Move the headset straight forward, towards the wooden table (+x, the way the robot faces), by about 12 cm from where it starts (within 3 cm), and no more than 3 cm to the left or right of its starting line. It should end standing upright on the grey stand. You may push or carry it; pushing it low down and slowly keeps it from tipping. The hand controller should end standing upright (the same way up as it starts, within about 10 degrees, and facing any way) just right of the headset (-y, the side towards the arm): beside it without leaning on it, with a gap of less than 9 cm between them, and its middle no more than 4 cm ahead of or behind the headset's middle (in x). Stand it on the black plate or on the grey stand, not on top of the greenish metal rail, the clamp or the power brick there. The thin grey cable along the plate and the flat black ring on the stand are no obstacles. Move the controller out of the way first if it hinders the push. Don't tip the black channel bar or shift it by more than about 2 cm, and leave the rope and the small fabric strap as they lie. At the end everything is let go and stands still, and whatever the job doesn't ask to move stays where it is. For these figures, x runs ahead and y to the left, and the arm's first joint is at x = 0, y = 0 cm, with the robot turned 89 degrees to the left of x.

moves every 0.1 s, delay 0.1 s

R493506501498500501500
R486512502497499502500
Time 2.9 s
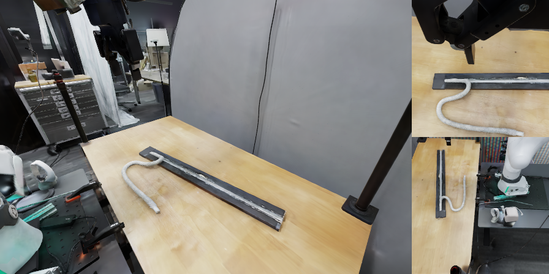C528 R448519364502599511420495560088e354449279

R472524505494498503500
R461532507492498504500
R448541508489498506500
R440547509488498507500
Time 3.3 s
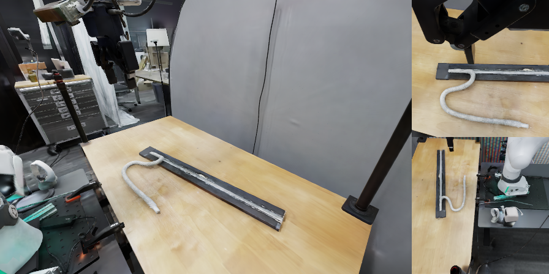C528 R441526365499600505418497558088e354449279

R435550509487498508500
R434552509486498508500
R434552508486498508494
R435552509486499508494
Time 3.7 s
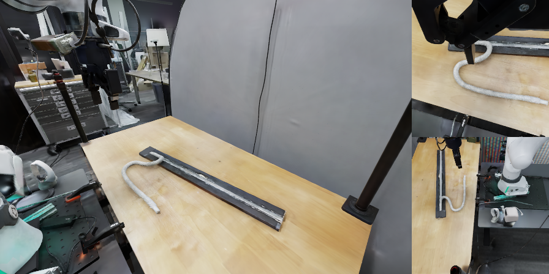C528 R423541368493599492416499554088e355448280

R435552510486499509494
R436552511486499508500
R437553513487498508500
R437554514486498508500
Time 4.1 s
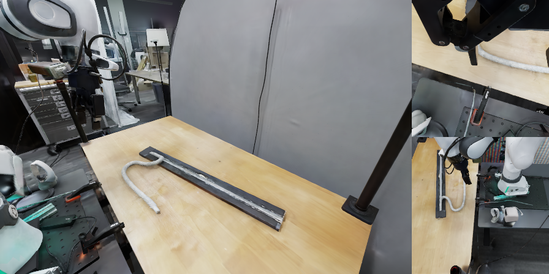C528 R404557369487596477414500551081e360445287

R437555514486499508500
R436555514486499509500
R436555516486499509500
R435554518485499509500
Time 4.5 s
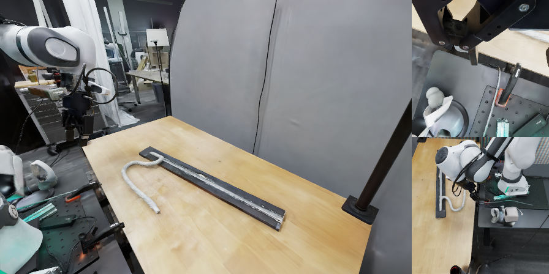C528 R386573371482591463412502547081e369442301

R434553520485499509494
R433553521485499510494
R438549520486500509495
R445545519487500508500
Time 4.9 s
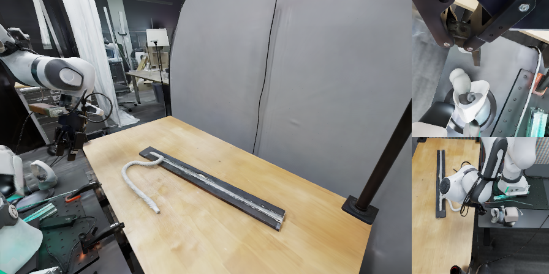C528 R367588373477584451410501544075e380444323

R459535516489500506500
R470528514492500504500
R483517512495500502500
R492508509
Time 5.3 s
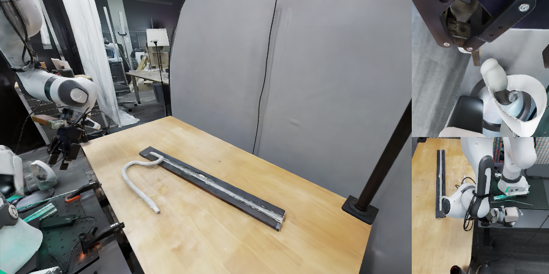C528 R354599376472577443410499543075e388451341

R498502507
R501499506
R502498505
R502498504
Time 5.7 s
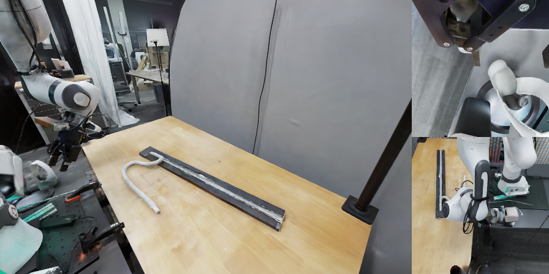C528 R353601377470575442410498543075e389454345

R501498503
R500498501
R499498499
R499498498
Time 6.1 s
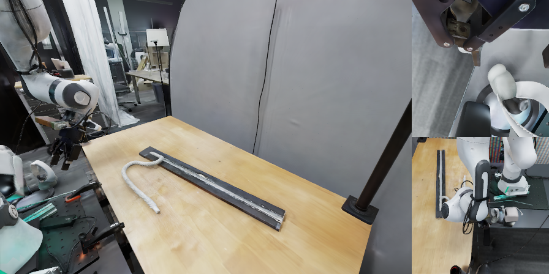C528 R353600378472577442410500543075e389454345

R500498498
R500499499
R501499499
hold
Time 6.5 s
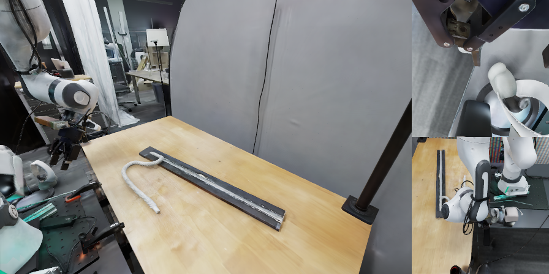C528 R353600378472576441410500543075e389454345

hold
hold
R499504496497501501500
R497507491495502502500
R494514487494502503500
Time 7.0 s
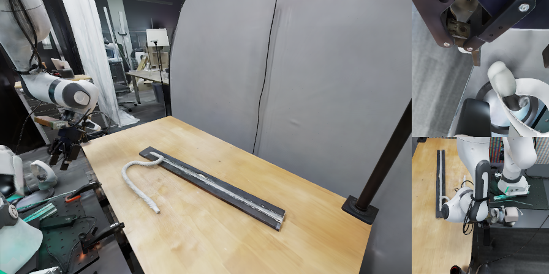C528 R353600377472575440410500543075e389454345

R493519485494502503500
R492522485496502503500
R493524486498502502500
R494523489
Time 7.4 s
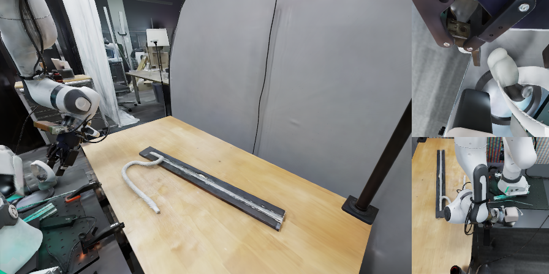C528 R351604373470571436410501543075e391457349

R495522490
R498517492
R500512495
R502509497502501499460
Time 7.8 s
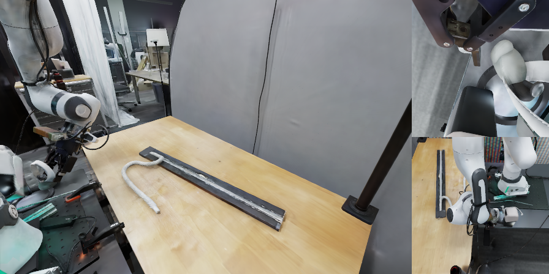C528 R349608370468569435410500544075e393460352

R502507499502500498460
R503507499502500498460
R502506499502500498460
R502505498502501499460
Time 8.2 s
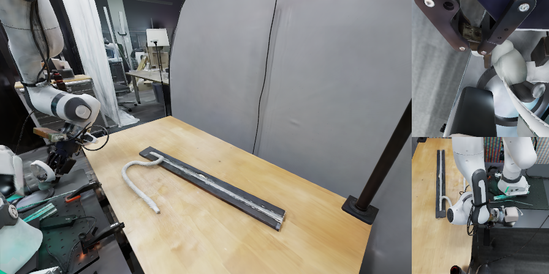C528 R349609370468570436410500544048e393460353

R501504498502501499460
R501504498501501499460
R501504498501501499460
R501504498
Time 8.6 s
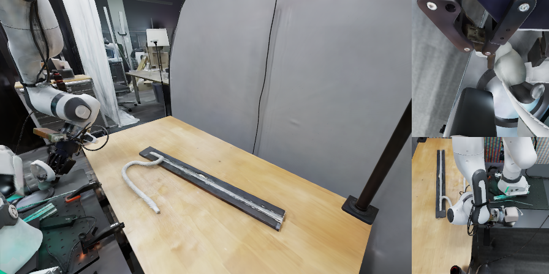C528 R349609370469570436410500544044e392460352

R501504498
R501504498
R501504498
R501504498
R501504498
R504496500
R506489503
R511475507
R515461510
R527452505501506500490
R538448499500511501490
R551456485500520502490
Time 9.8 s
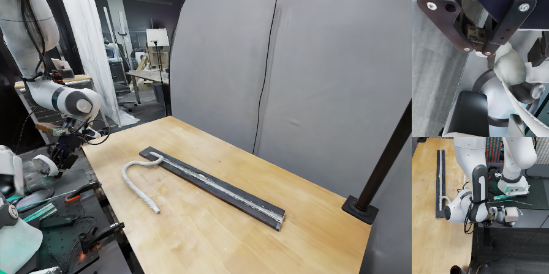C528 R354603373469571437411502546044e392456348

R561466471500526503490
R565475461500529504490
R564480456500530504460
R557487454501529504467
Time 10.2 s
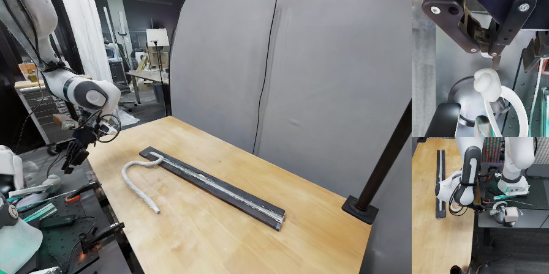C528 R373596367456571445425504566029e393449335

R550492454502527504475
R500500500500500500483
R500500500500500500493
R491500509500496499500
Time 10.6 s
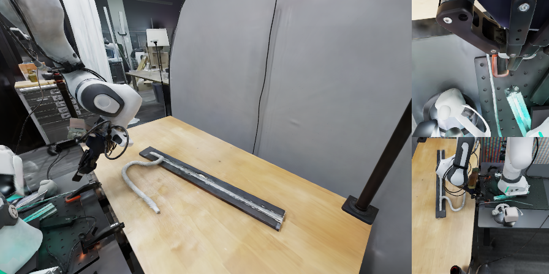C528 R388595357445570455440504580000e396447327

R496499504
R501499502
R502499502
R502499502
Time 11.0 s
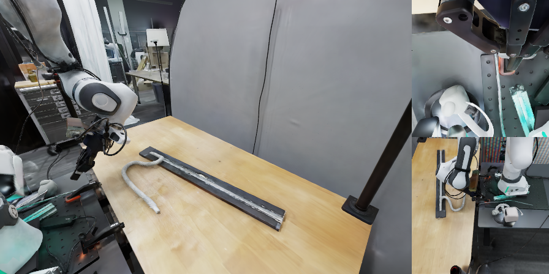C528 R385595358447571453438505578000e395447328

R495497505501498500521
R489496509503495499521
R477493514505490498540
R467490519507486497540
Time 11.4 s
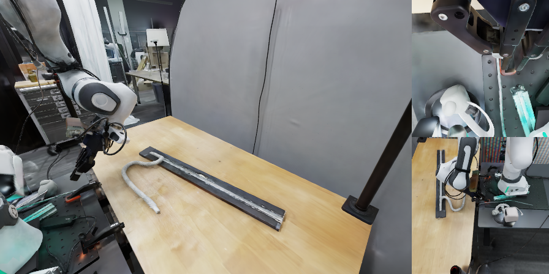C528 R384595359448571453436505577017e394447328

R458490520508483497540
R452491520509482496540
R452495516509483496534
R453499511509485496524
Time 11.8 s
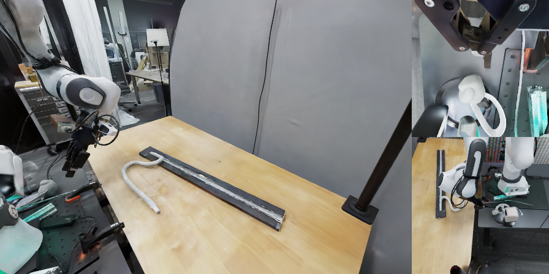C528 R374594364459576449424502564057e388446328

R462501506508488497514
R470502501506491498505
R482500499504495499500
R490499498503499500500
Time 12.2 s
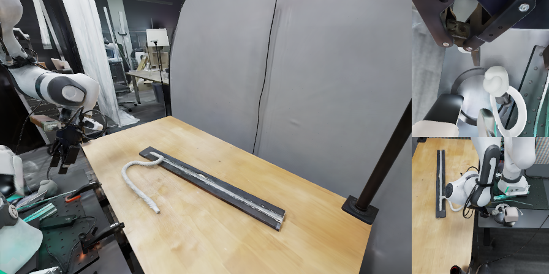C528 R363595367469580449416501554076e383446328

R494498498
R496497498
R496497498
R496497498
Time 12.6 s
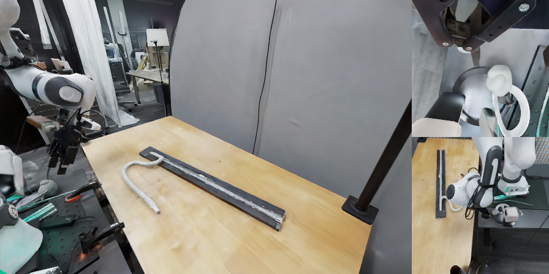C528 R362596367470581449415501552076e383446328

R496497498
R497497498
R498498499
hold
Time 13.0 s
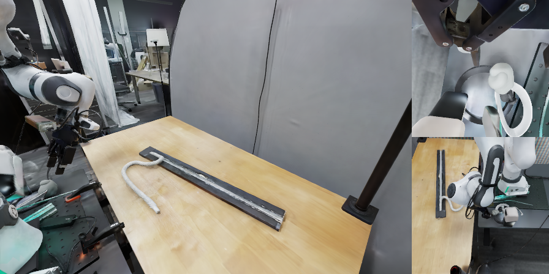C528 R361595367469581451416501554076e382445327

hold
hold
hold
hold
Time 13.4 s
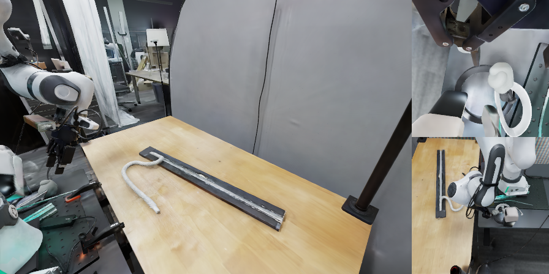C528 R361595367470582451415500553076e381445326

R497509496
R495517492
R492526488
R489532485498500502500
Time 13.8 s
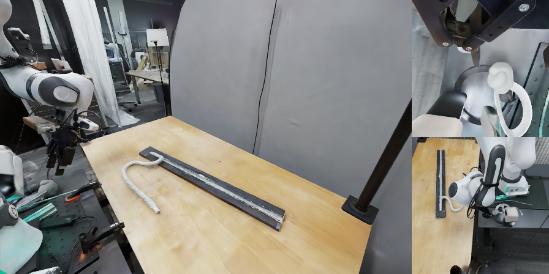C528 R361597366470582452415500553076e381445327

R487533485498500502500
R487533486497501502500
R488530488498501502500
R489528490
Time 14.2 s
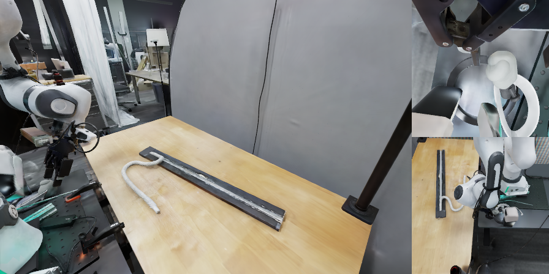C528 R359605361470582452415500553076e384447333

R492520494
R494512497
R496507500498500500460
R498504501498500500460
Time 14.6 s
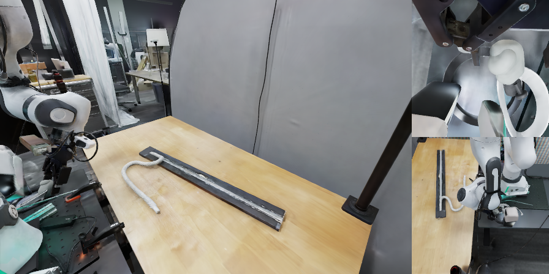C528 R357610359469581451415499553075e387450338

R498503502499500500460
R499503502499500500460
R499503502499500500460
R499503502499500500460
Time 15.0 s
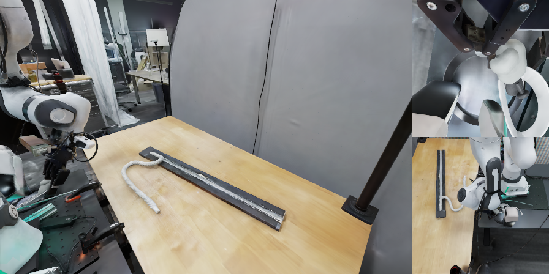C528 R356610359469581451415499553044e387450338

R499503502499500500460
R499503502499500500460
R499503502
R499503502
R499503502
R499503502
R499503502
R499503502
R501497503
R502491505
R507486512
R512481517
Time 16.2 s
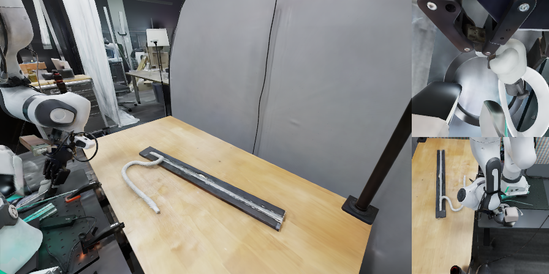C528 R356610360468582452415499553044e387450338

R520480524
R528481530
R532483535498501499490
R533485539497503499490
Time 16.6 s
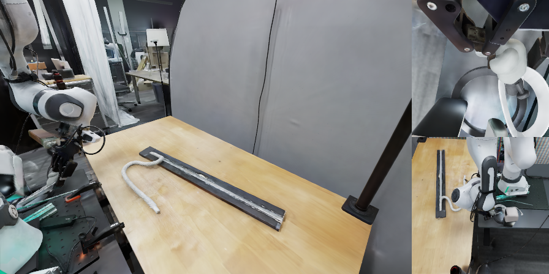C528 R360607367468582452415498553044e388450338

R532489544497507500490
R530493549497510500490
R528497554496514501490
R527499558496516501490
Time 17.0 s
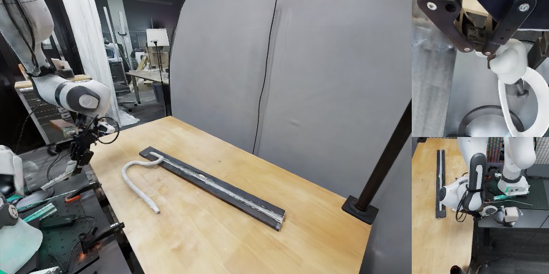C528 R369604381466583456419498559044e392452340

R527501560496517502490
R526501561496518502490
R525501561496518502490
R524501561496519503490
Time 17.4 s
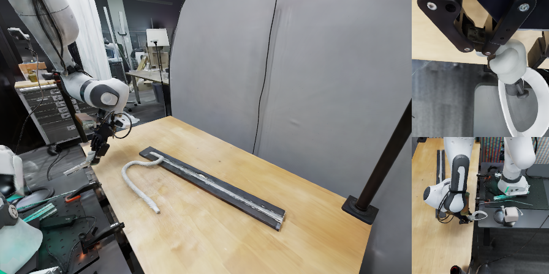C528 R377605399459583462430498571044e398457347

R521504554497514503490
R518506548497511504490
R514508536497507504490
R511507528497504503490
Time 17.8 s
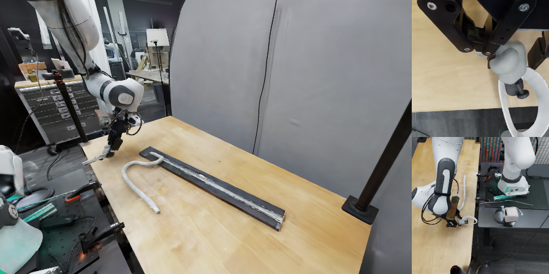C528 R384608415455583468440498580044e403464354

R506503517497502503490
R503499509497501502490
R502495504497501502490
R502493501497500501490
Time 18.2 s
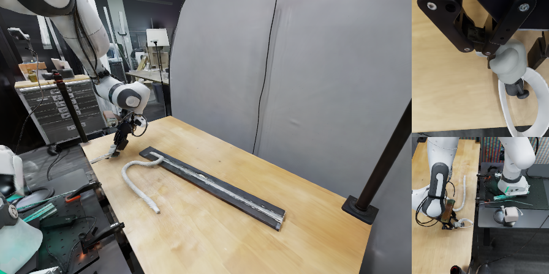C528 R385611420453582469442497581044e406469358

R502492499497500501490
R501491499497500501490
R502493499
R502495499
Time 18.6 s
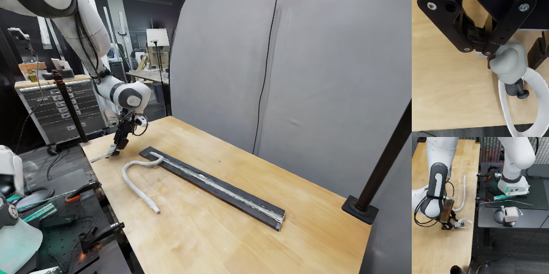C528 R385610421452581467442498581044e406470358

R502498499
R501499498
R501500498
hold
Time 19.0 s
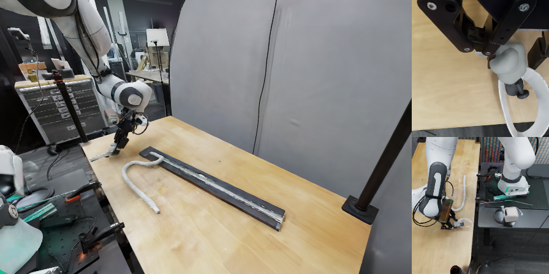C528 R386609421451581467442499581044e406470358

hold
R500503499
R500506499
R500507499
R500509499
R500512500
R499511501
R499511502
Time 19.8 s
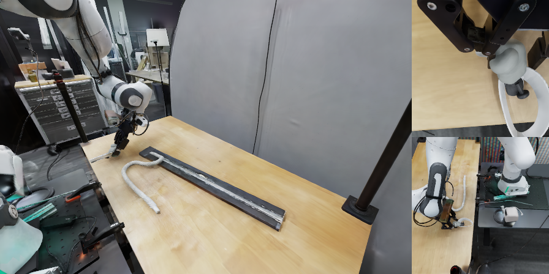C528 R386610420451580466442499581044e406470359

R500511503
R500511504
R501511505
R501512506
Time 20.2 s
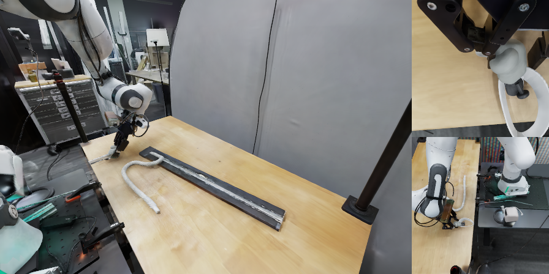C528 R386612419451580465442500581044e407471359

R501512506
R501512506
R501512506
R500500500500500500490
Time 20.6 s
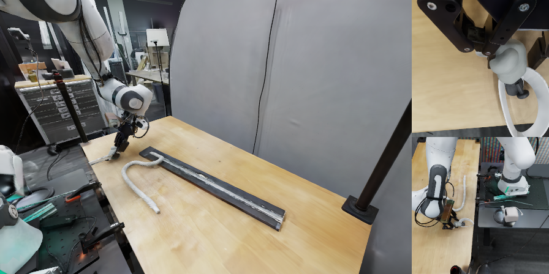C528 R386613419451580465442500581044e407472360

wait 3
R500500500500500500540
R500499500500500500540
R501499500500500500540
R501499501500500500536
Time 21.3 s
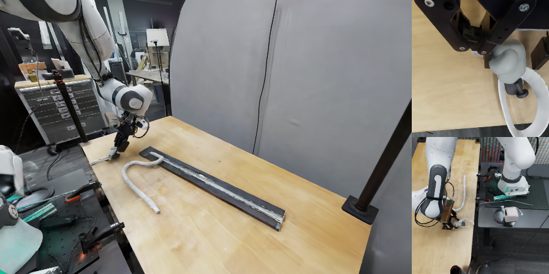C528 R386613419451580465442500581057e407472359

R501496501502500497527
R500493501504500495517
R500488500507500490507
R499484499510500485500
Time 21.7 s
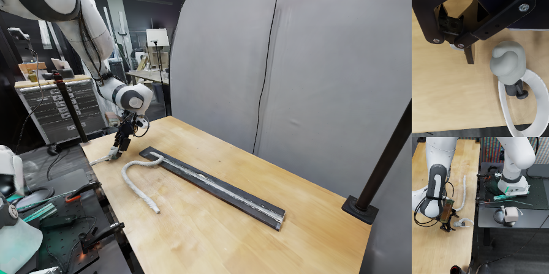C528 R386612419452581466442500581088e406470359

R498485495514500480500
R497487492516499477500
R497490489517499475500
R498492487517499475500
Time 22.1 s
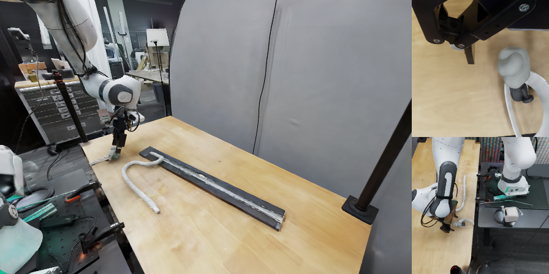C528 R386609422467591476442500581088e399463354

R498494486518500475500
R499494487518500476500
R499494487518500477500
R497493488518500477500
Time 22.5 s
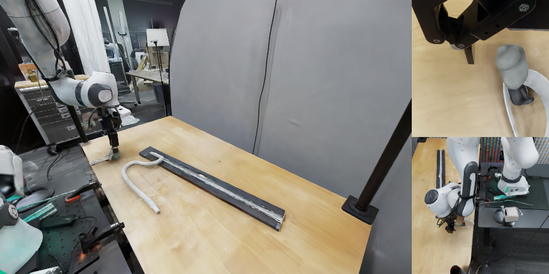C528 R386608421491599491442502581088e389456348

R496493490518500478500
R493493491519499479500
R490493491518499481500
R488494492516499484500
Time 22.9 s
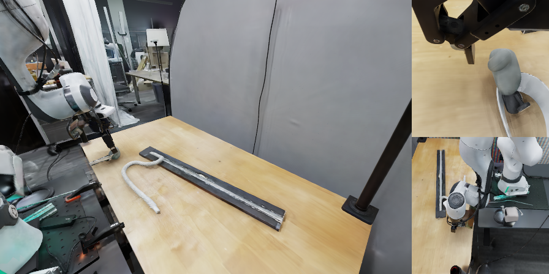C528 R387607419518598507442505581088e378453345

R487495493513499489500
R487497494512499491500
R488500494510499491500
R491504493508499492500
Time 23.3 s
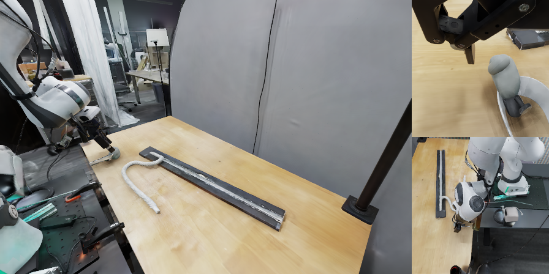C528 R386603419534592522442502582088e369452343

R492506493506499493500
R493507494503498496500
R494507495
R495506496
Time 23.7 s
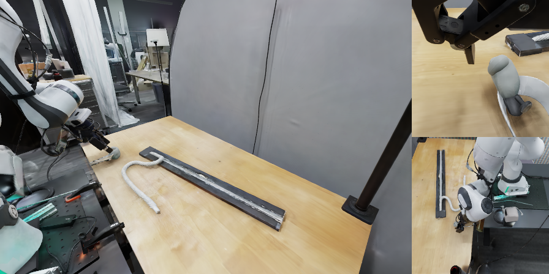C528 R385603418541587528443500582088e364452341

R495506496
R495506495
R494506495
R494506496
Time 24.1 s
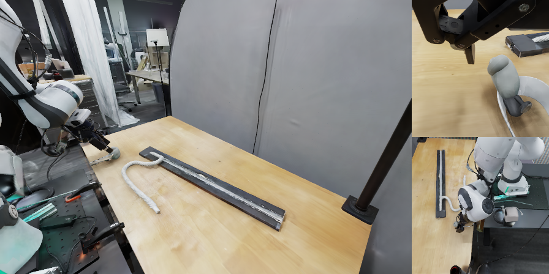C528 R385603418542586529442501582088e364453342

R495505496
R496503497
R498501498
hold
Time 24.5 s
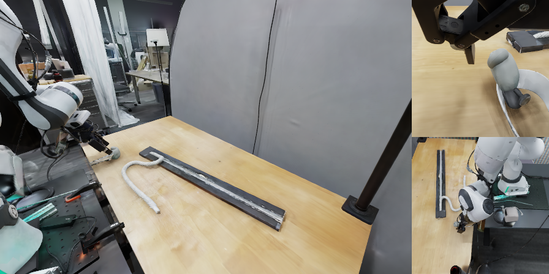C528 R384605417541587528441501581088e363453342

hold
hold
hold
R502505501
R504510502500501500500
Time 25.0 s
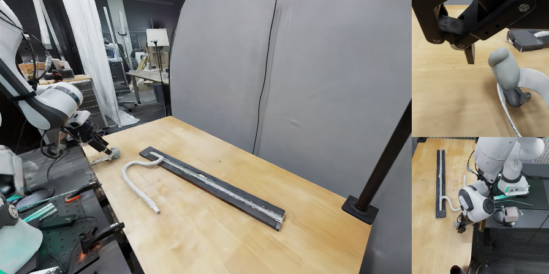C528 R384605417540587529441501581088e362454343

R506516503500502500493
R508520506499502500493
R508521508499501500491
R507522510
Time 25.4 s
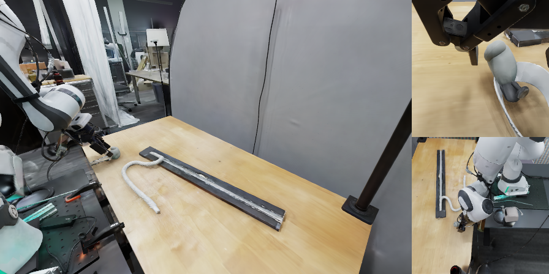C528 R385608416540587527443501582081e361455345

R504516510
R502511509
R500507508501500500460
R499504507501500500460
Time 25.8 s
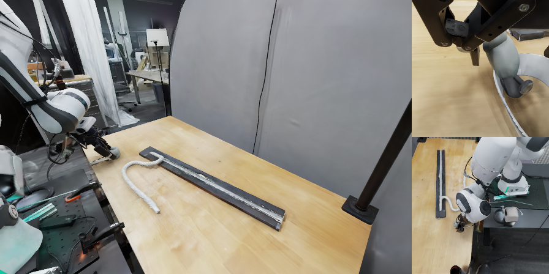C528 R387612417541587527443501582077e359459349

R499503506501500500460
R499502505500500500460
R499502504500500500460
R499502502500500500460
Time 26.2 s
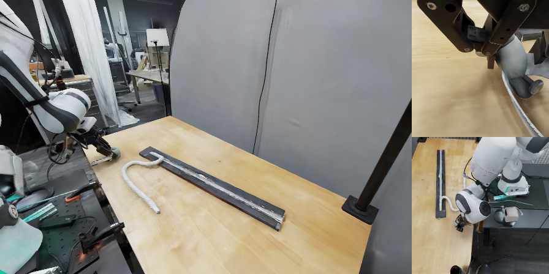C528 R387612418540587527443501582044e358459350

R499503501500500500460
R499503501500500500460
R499502501
R499502500
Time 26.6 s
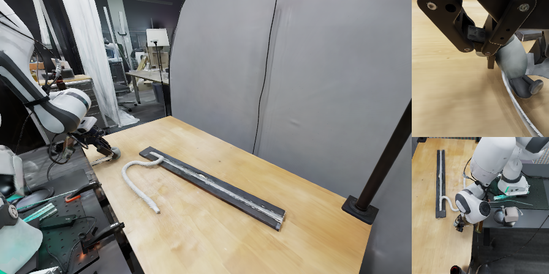C528 R387612419540587527443501582044e359459350

R499502500
R499502500
R499502500
R499502500
R499494500
R499485500499500501490
R499473498497500504490
R499461495496501506490
R501458482492501513490
R503458468489501519490
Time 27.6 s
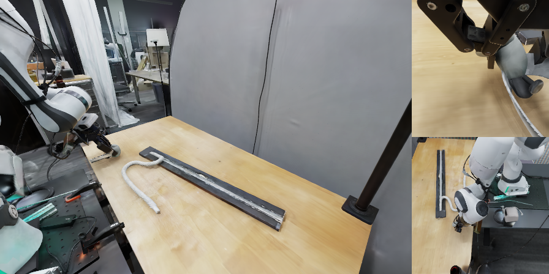C528 R386609421537589525444500583044e363457347

R504461455486501524490
R503463448484500528490
R500464444484500530490e539471430
R498465441482499532490e529475431
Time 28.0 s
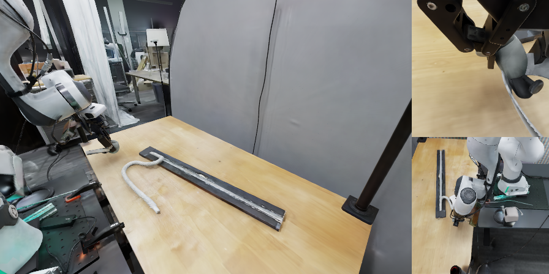C528 R389602416523596515447500585044e374450339

R497465437480499534490e524479434
R494464434480499537490e521483438
R490464434481499540490e519486446
R486464438483499540490
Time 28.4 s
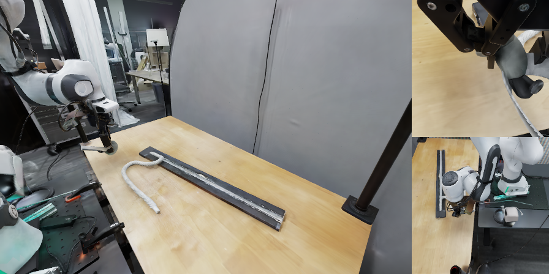C528 R393595402497600496451502587044e382445327

R486468443485499538490
R486473446486500536490
R486480444486501535490
R486484442486501534490
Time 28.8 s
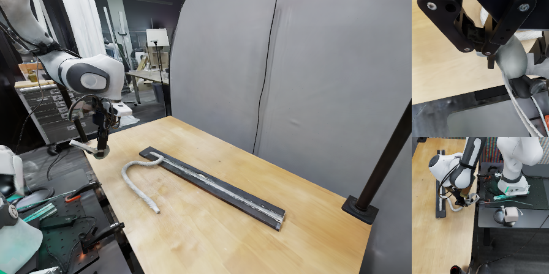C528 R394589385464591479452501587044e387444320

R487489439485502534490
R488493438485502534490
R489497438485502534490
R490499439485503533490
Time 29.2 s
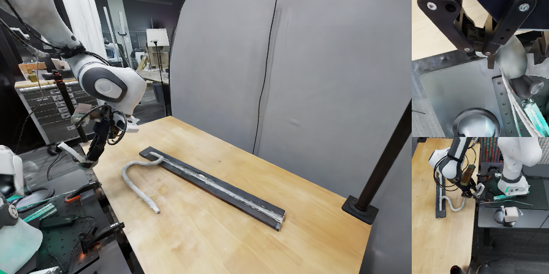C528 R393587365440573467453502588044e390445324

R491509449489503527490
R491518459493502520490
R491520473497502514490
R490517483499501510490
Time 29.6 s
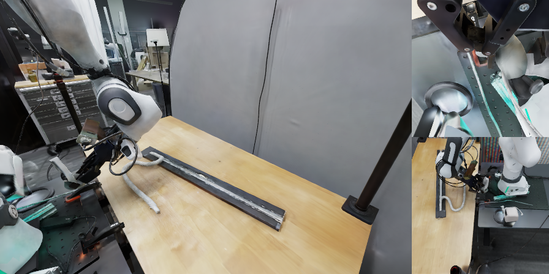C528 R394592347426554460454503589044e395451337

R491508494500502507490
R492501502502502505490
R492497507503502504490
R491494509503503504490
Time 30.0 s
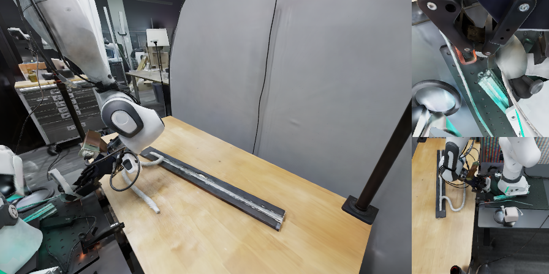C528 R394597342425550457453504588044e397455344

R491493509503503504490
R490493508503503504490
R491493506502502504490
R492493503501501503490
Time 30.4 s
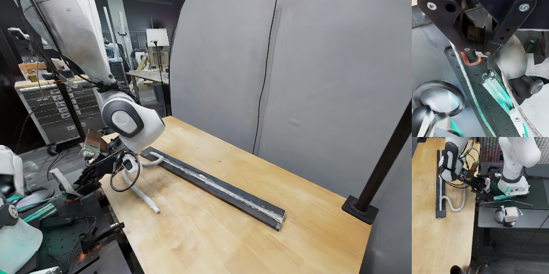C528 R393597344423550460454502589044e397455345

R495494502
R497496501
R498497501
R499498501
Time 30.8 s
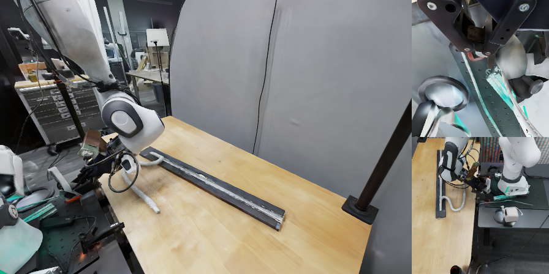C528 R391596344422548460455500589044e396455344

R500498500
hold
hold
hold
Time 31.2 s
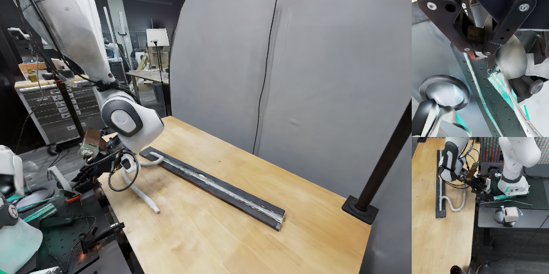C528 R391595345422548460455500589044e396455344

hold
hold
hold
hold
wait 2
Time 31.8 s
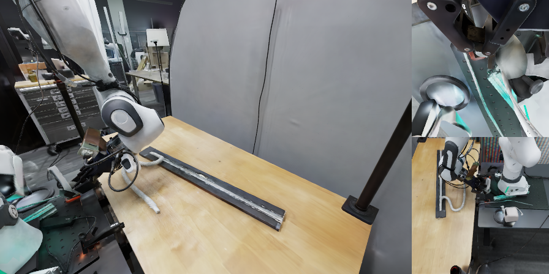C528 R391595345422548461455500589044e396455344

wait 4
R501508500
R501516499
R500524499
R500533498
R498534497
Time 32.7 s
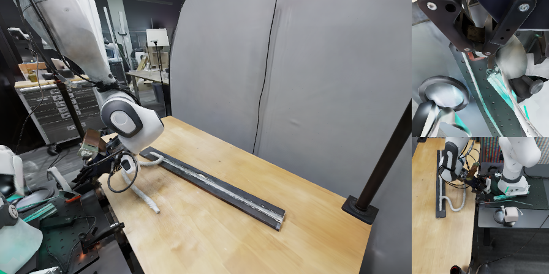C528 R391597344422549461455501589044e396456345

R496532495
R496527495
R496522496
R496518497
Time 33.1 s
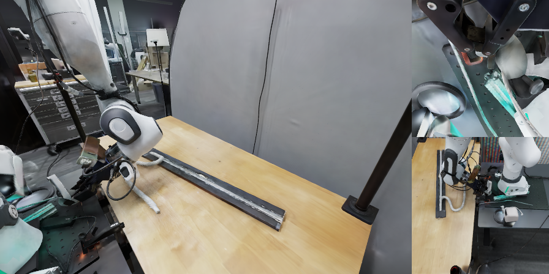C528 R390602342422548460455502589044e396459350

R495516497
R496514497
R497513498
R498512499
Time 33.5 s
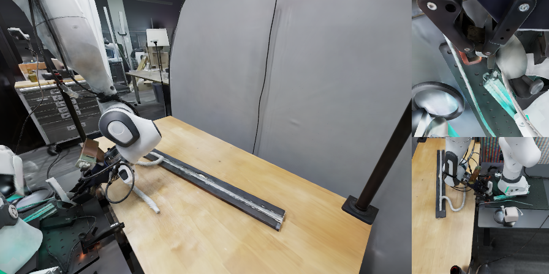C528 R389604342422548459455502589044e396460351

R499512500
R499512500
R499512500
R500510499
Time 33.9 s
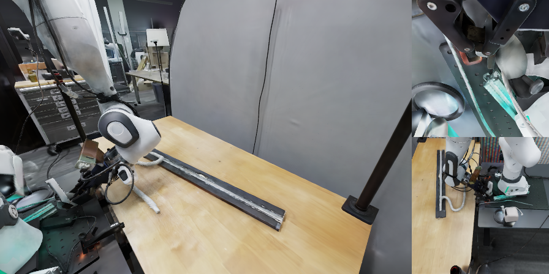C528 R388604342422548460455502589044e396460352

R500507499
R501504500
R502501502
R502500503
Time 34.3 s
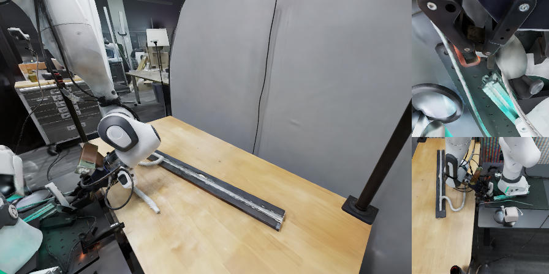C528 R388607341422548460455500589044e397462353

R502499503
R502499503
R501499502
R501499502
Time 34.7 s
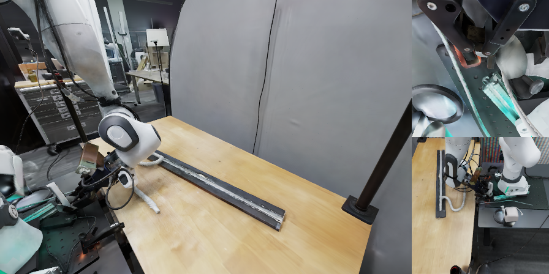C528 R388607341422549460455500589044e397462354

hold
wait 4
R501494501
R502488503
R501478503500498500490
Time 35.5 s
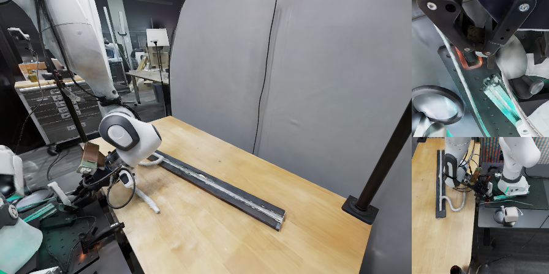C528 R389607342422549461455500589044e397462353

R500467502499497500490
R497460501499493500490
R494455500499491499490
R488464500500487499490
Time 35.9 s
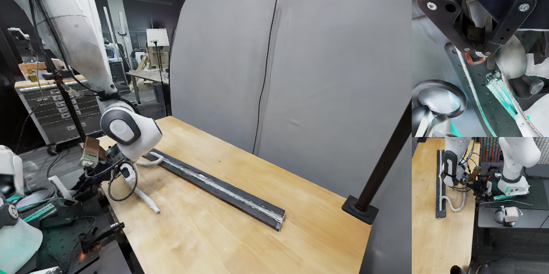C528 R389602344423548458452500588044e396459350

R483474498500484499490
R479483496499482499490
R478489494498481499490
R478493494498481499490
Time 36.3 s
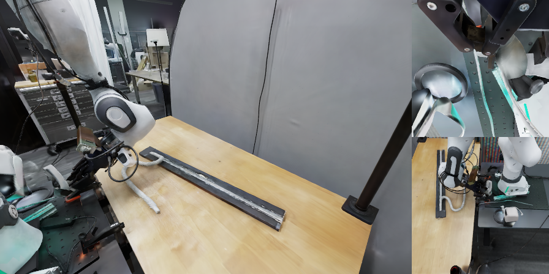C528 R386596346428549451443498582044e393454345

R480494495498480499490
R483494496499480499490
R485494498499480499490
R486494500499481498490
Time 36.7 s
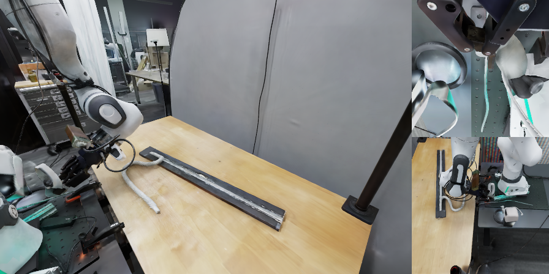C528 R378595346439548437427499569044e387454346

R487494501499481498490
R487495501499480498490
R487495500499480498490
R487495500499480498490
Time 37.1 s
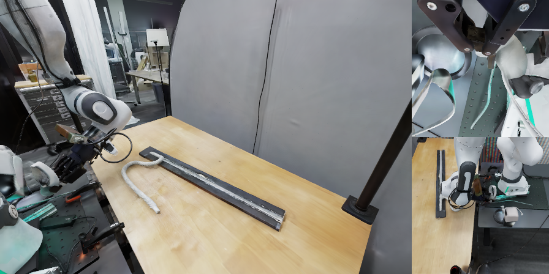C528 R374595347449549429418498557044e383454347

R487496500499481498490
R489502499498485498490
R490507498498490498490
R496507497498493498490
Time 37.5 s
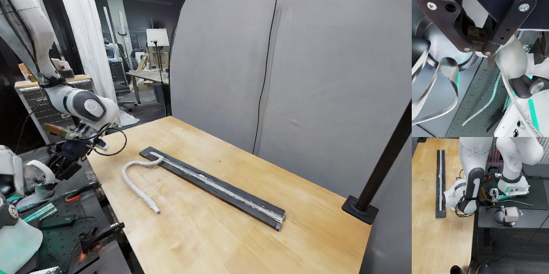C528 R367595349463550422409498542044e378455347

R501506497498496498490
R503505498499497498490
R504503498
R503502498
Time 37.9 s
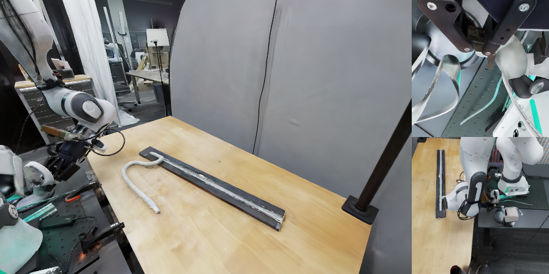C528 R366597348465548420408499539044e376456349

R503501498
R503501498
R503501498
R503501499
R502501499
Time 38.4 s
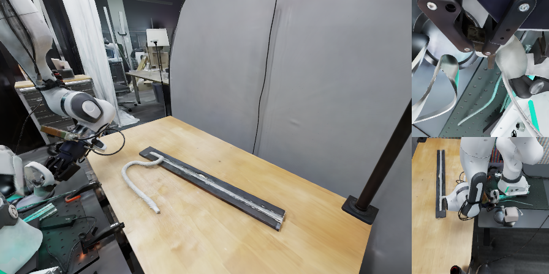C528 R366597348467549419407499537044e376456349

hold
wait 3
R501505500
R501511500
R501517501499501501490
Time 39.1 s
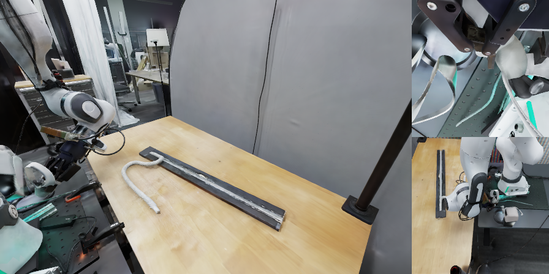C528 R367598348468549419407500537044e376456350

R501521501
R500520502
R498519502
R496514502500501503490
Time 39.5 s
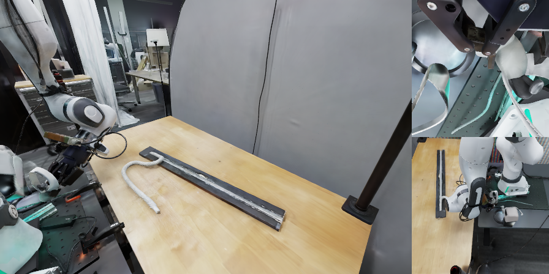C528 R369602348469549418407503537044e375459354

R496512501501501503490
R495510500501501504490
R495510499501501504490
R495508499501501504490
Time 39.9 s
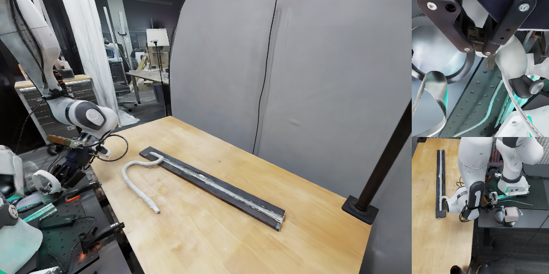C528 R369605348469549418407504537044e374461356

R495506499501501504490
R495505499501501504490
R495504499501501504490
R495503499501501504490
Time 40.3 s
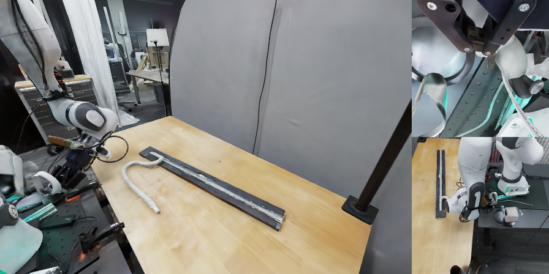C528 R369606348469549418407504537044e374462357

R495503499501501504490
R495503499501501504490
R496502500501501503490
R496501501
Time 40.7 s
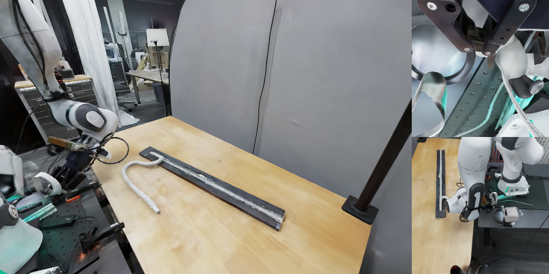C528 R369607348468549418407501537044e374462357

R496501501
R496501501
R496501501
R496501501
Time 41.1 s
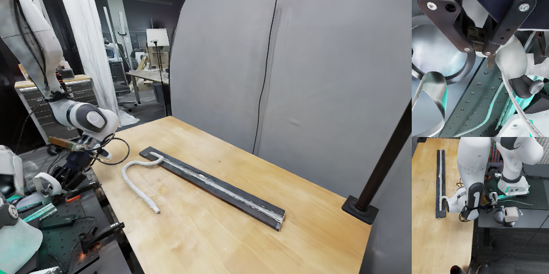C528 R369607348468548419407500537044e375462358

R496501501
R496499501
R495498500
R495498500
R494498500
R494498500
R494499500
R495500500
R497501500
hold
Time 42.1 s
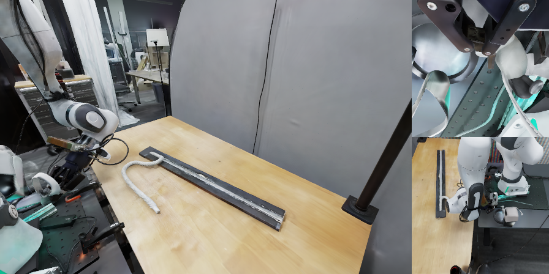C528 R367607348467548419407500538044e375462358

hold
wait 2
R499500501500500500519
R499500501500500500519
R499500501500500500519
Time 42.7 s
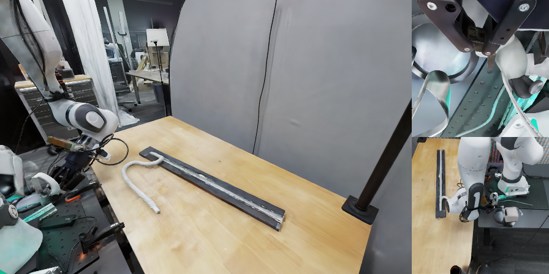C528 R367607348467548419407500538047e375462358

R500500502500500499513
R505495508
R509491515
R514484525
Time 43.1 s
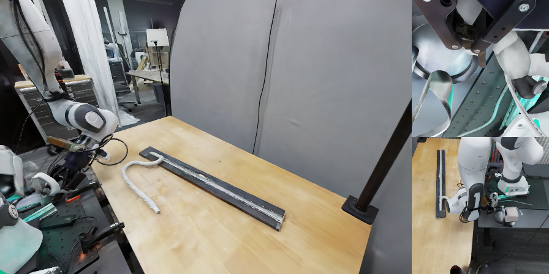C528 R367607348467549419407499538063e375463358

R519477532
R521463535500502498500
R522451536502503495500
R515434530505507492511
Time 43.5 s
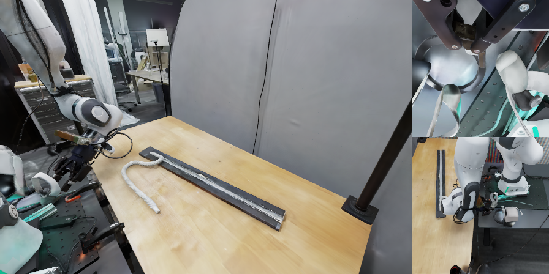C528 R369603357465550421408498540063e376461356

R508420524509511489511
R500411518512513487517
R495406512514515486508
R483409502516516484512
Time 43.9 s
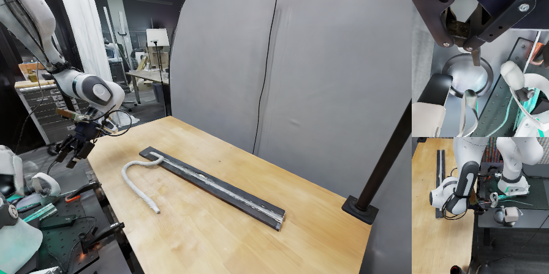C528 R370586369461560430413501550079e380452341

R473414494517518483500
R459427484519519482505
R449440479520520481500
R441458475520519481500e510514364
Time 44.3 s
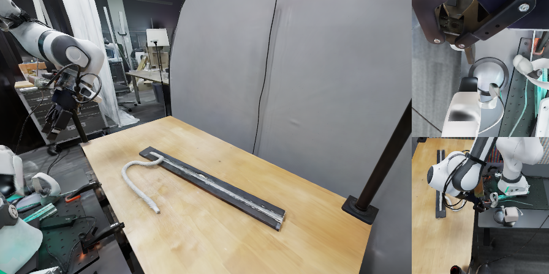C528 R362562372459575449425503565087e384442308

R437471473520518483500e507524379
R443492474515514488500
R452508477509510493500
R466516482504506497500
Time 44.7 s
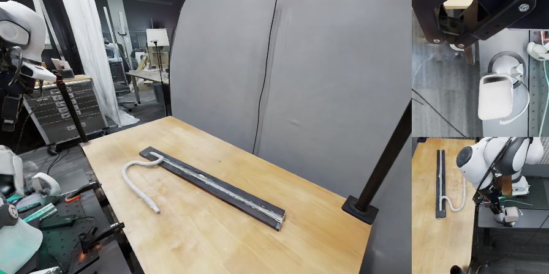C528 R343553367466589469435501576088e385445279

R476518487501504499500
R486512493
R492506496
R495502498
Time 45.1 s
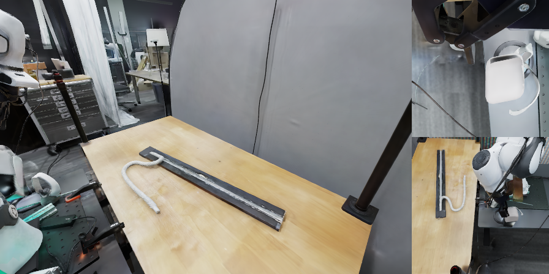C528 R336558363466590473437500578088e386447275

R496500498
R496500498
R497500498
R498500498
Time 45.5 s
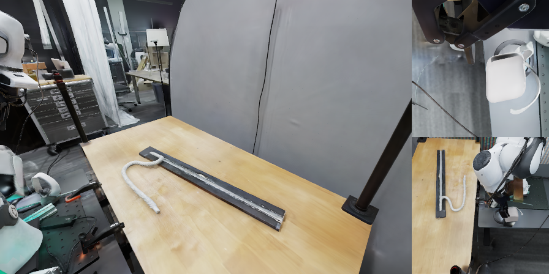C528 R336558363466590473438500579088e386447275

hold
hold
hold
hold
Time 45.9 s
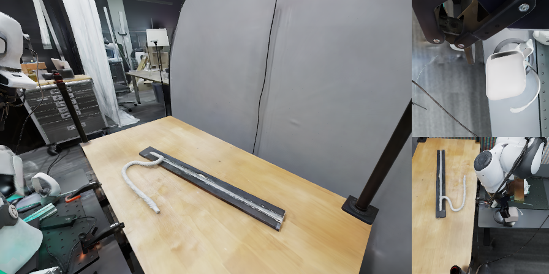C528 R335558363466590473438501579088e387447275

R498506498500499500500
R495512496501498500500
R492520494
R490526492
R490529491
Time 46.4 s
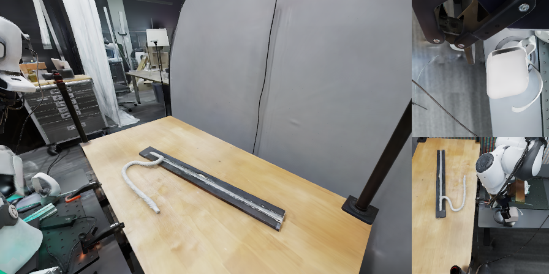C528 R334561362466590473439500579088e387446277

R490531491500497500500
R491527492500497500500
R493524494500496500500
R495515497500496500460
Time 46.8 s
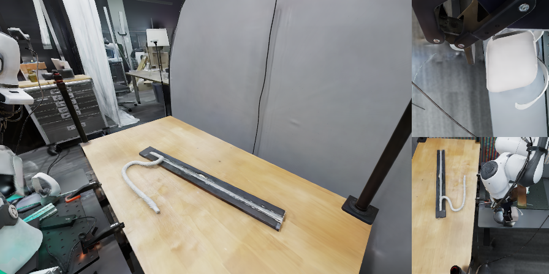C528 R331569359466590473439501579088e386445280

R497508499501497500460
R498503501501497501460
R499501501501497501460
R499500501501497501460e492500498
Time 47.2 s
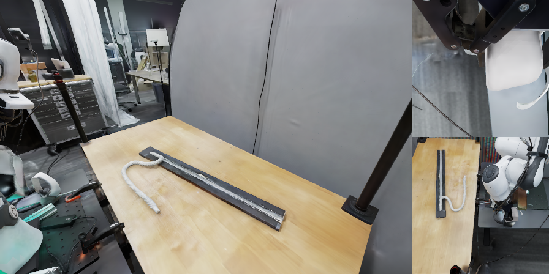C528 R330572358467590473439502579060e385444284

R499500500501497501460e492500498
R500500500501497501460
R500500500501497501460
R500500500500497501490
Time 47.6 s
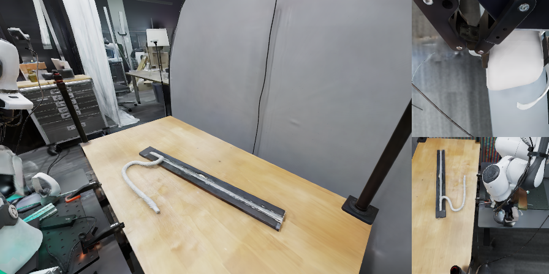C528 R330573358467590473438501579056e384444283

hold
hold
hold
hold
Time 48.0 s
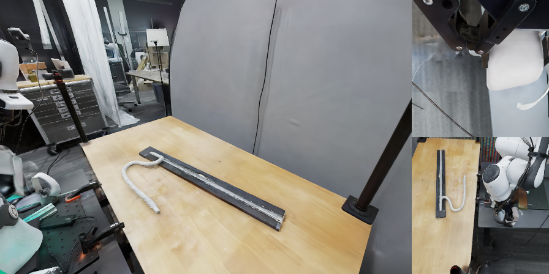C528 R329573359467590473438500578057e384444283

hold
hold
R501493504
R500485507
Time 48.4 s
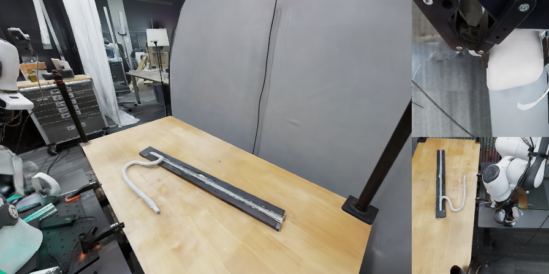C528 R329573358467590473437500577056e383444283

R503480515
R505474522
R512475530500499499490
R518479535500498499490
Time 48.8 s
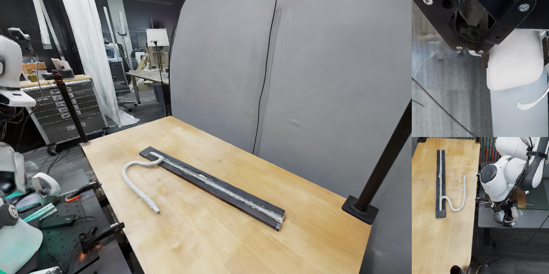C528 R330570361467590472436500577056e382444284

R527484537
R533488538
R537491538
R539491538
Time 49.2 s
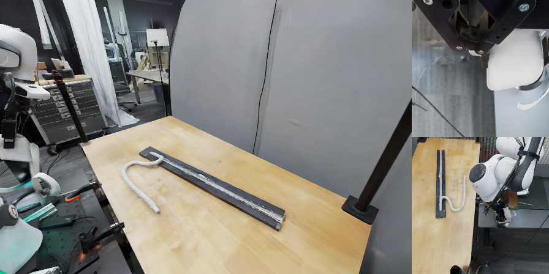C528 R337568370467590473435499576056e381443289

R536494534
R533496530
R523501521
R515504512
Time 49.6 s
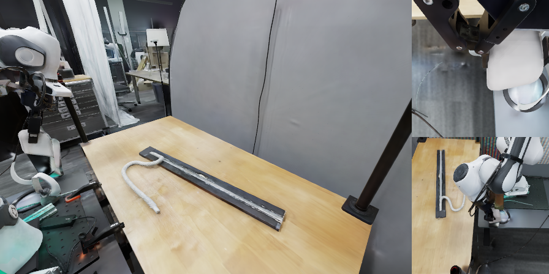C528 R346568379466590473435499576056e380442297

R509504507
R506504505
R505503506
R505503507
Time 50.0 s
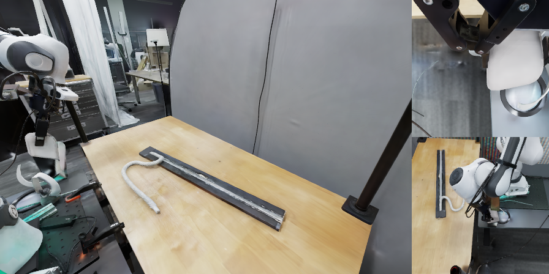C528 R348572380466589470434501575056e380441302

R505502507
R505502507
R505502507
R505502507
R505502507
R505502507
R505502507
R505502507
R505502507502501498490
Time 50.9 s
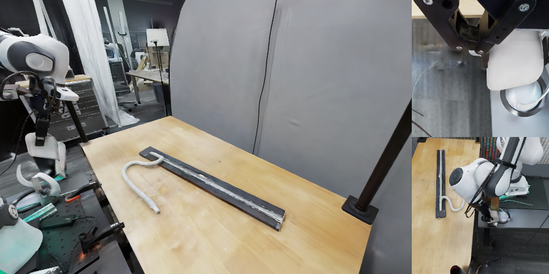C528 R348572380466589470434500575056e380441303

R505502506502500498490
R504503506502500498490
R504503506502500498490
R504503506502500498490
R504502506502500498532
R504502506502500498532
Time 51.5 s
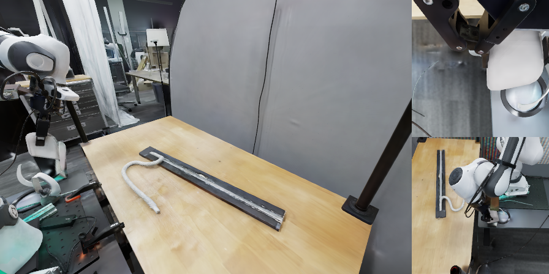C528 R349572380466589470435500576056e380441303

R505501506502500498532
R504500503501500498524
R504489502500500498514
R505478502500499499505
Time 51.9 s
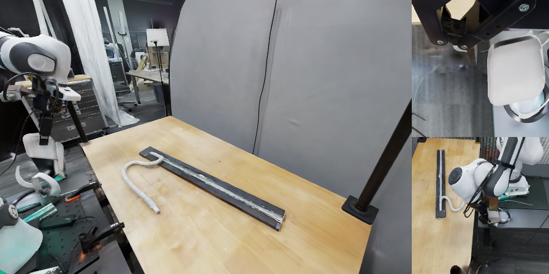C528 R350573382467590472435499576086e380441303

R511462503
R516447501
R529434496
R540426492
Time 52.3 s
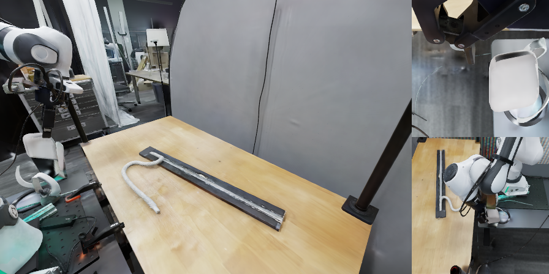C528 R353566385467590472433499574088e381442301

R544428488498503499500
R543434486498503498500
R533448485498503498500
R524460486498502498500
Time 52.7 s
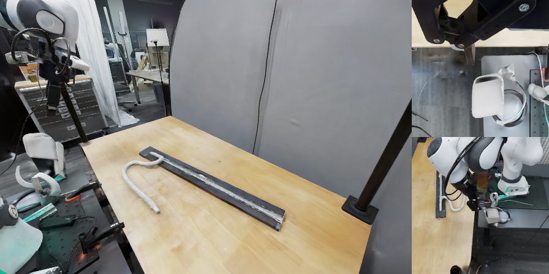C528 R365547385467590473434498575088e383442291

R513475487
R507485488
R503491489497500499500
R502493489497500499500
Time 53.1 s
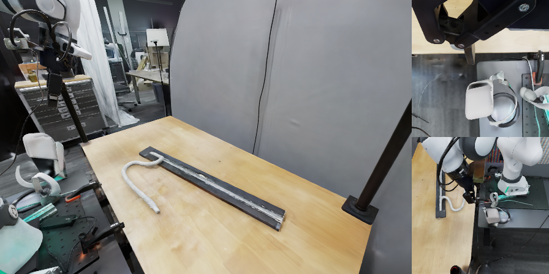C528 R370541385467590474435498576088e383443287

R501493490
R502493490
R501494492
R501495495
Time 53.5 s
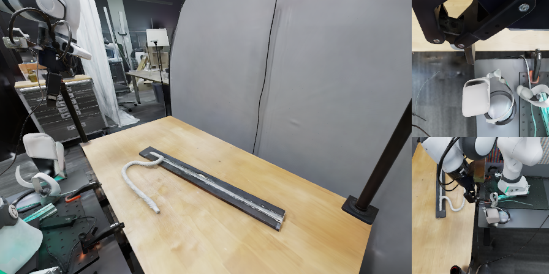C528 R370541383467590472434499575088e383443287

R500496497
R500498498
hold
hold
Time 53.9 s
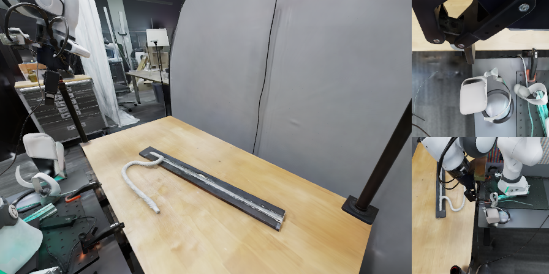C528 R370539382467590471434500575088e383443286

hold
hold
hold
hold
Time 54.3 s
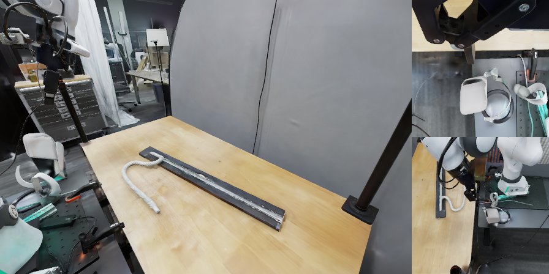C528 R370539382467590471435500576088e383443285

hold
hold
hold
hold
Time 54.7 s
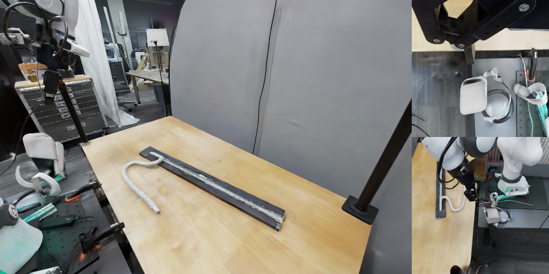C528 R370539382467590471435500576088e383443285

hold
hold
hold
hold
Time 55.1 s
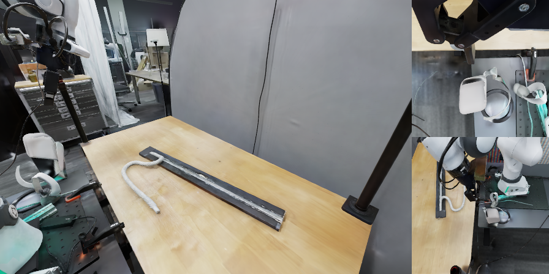C528 R370539382467590471435501576088e383443285

done
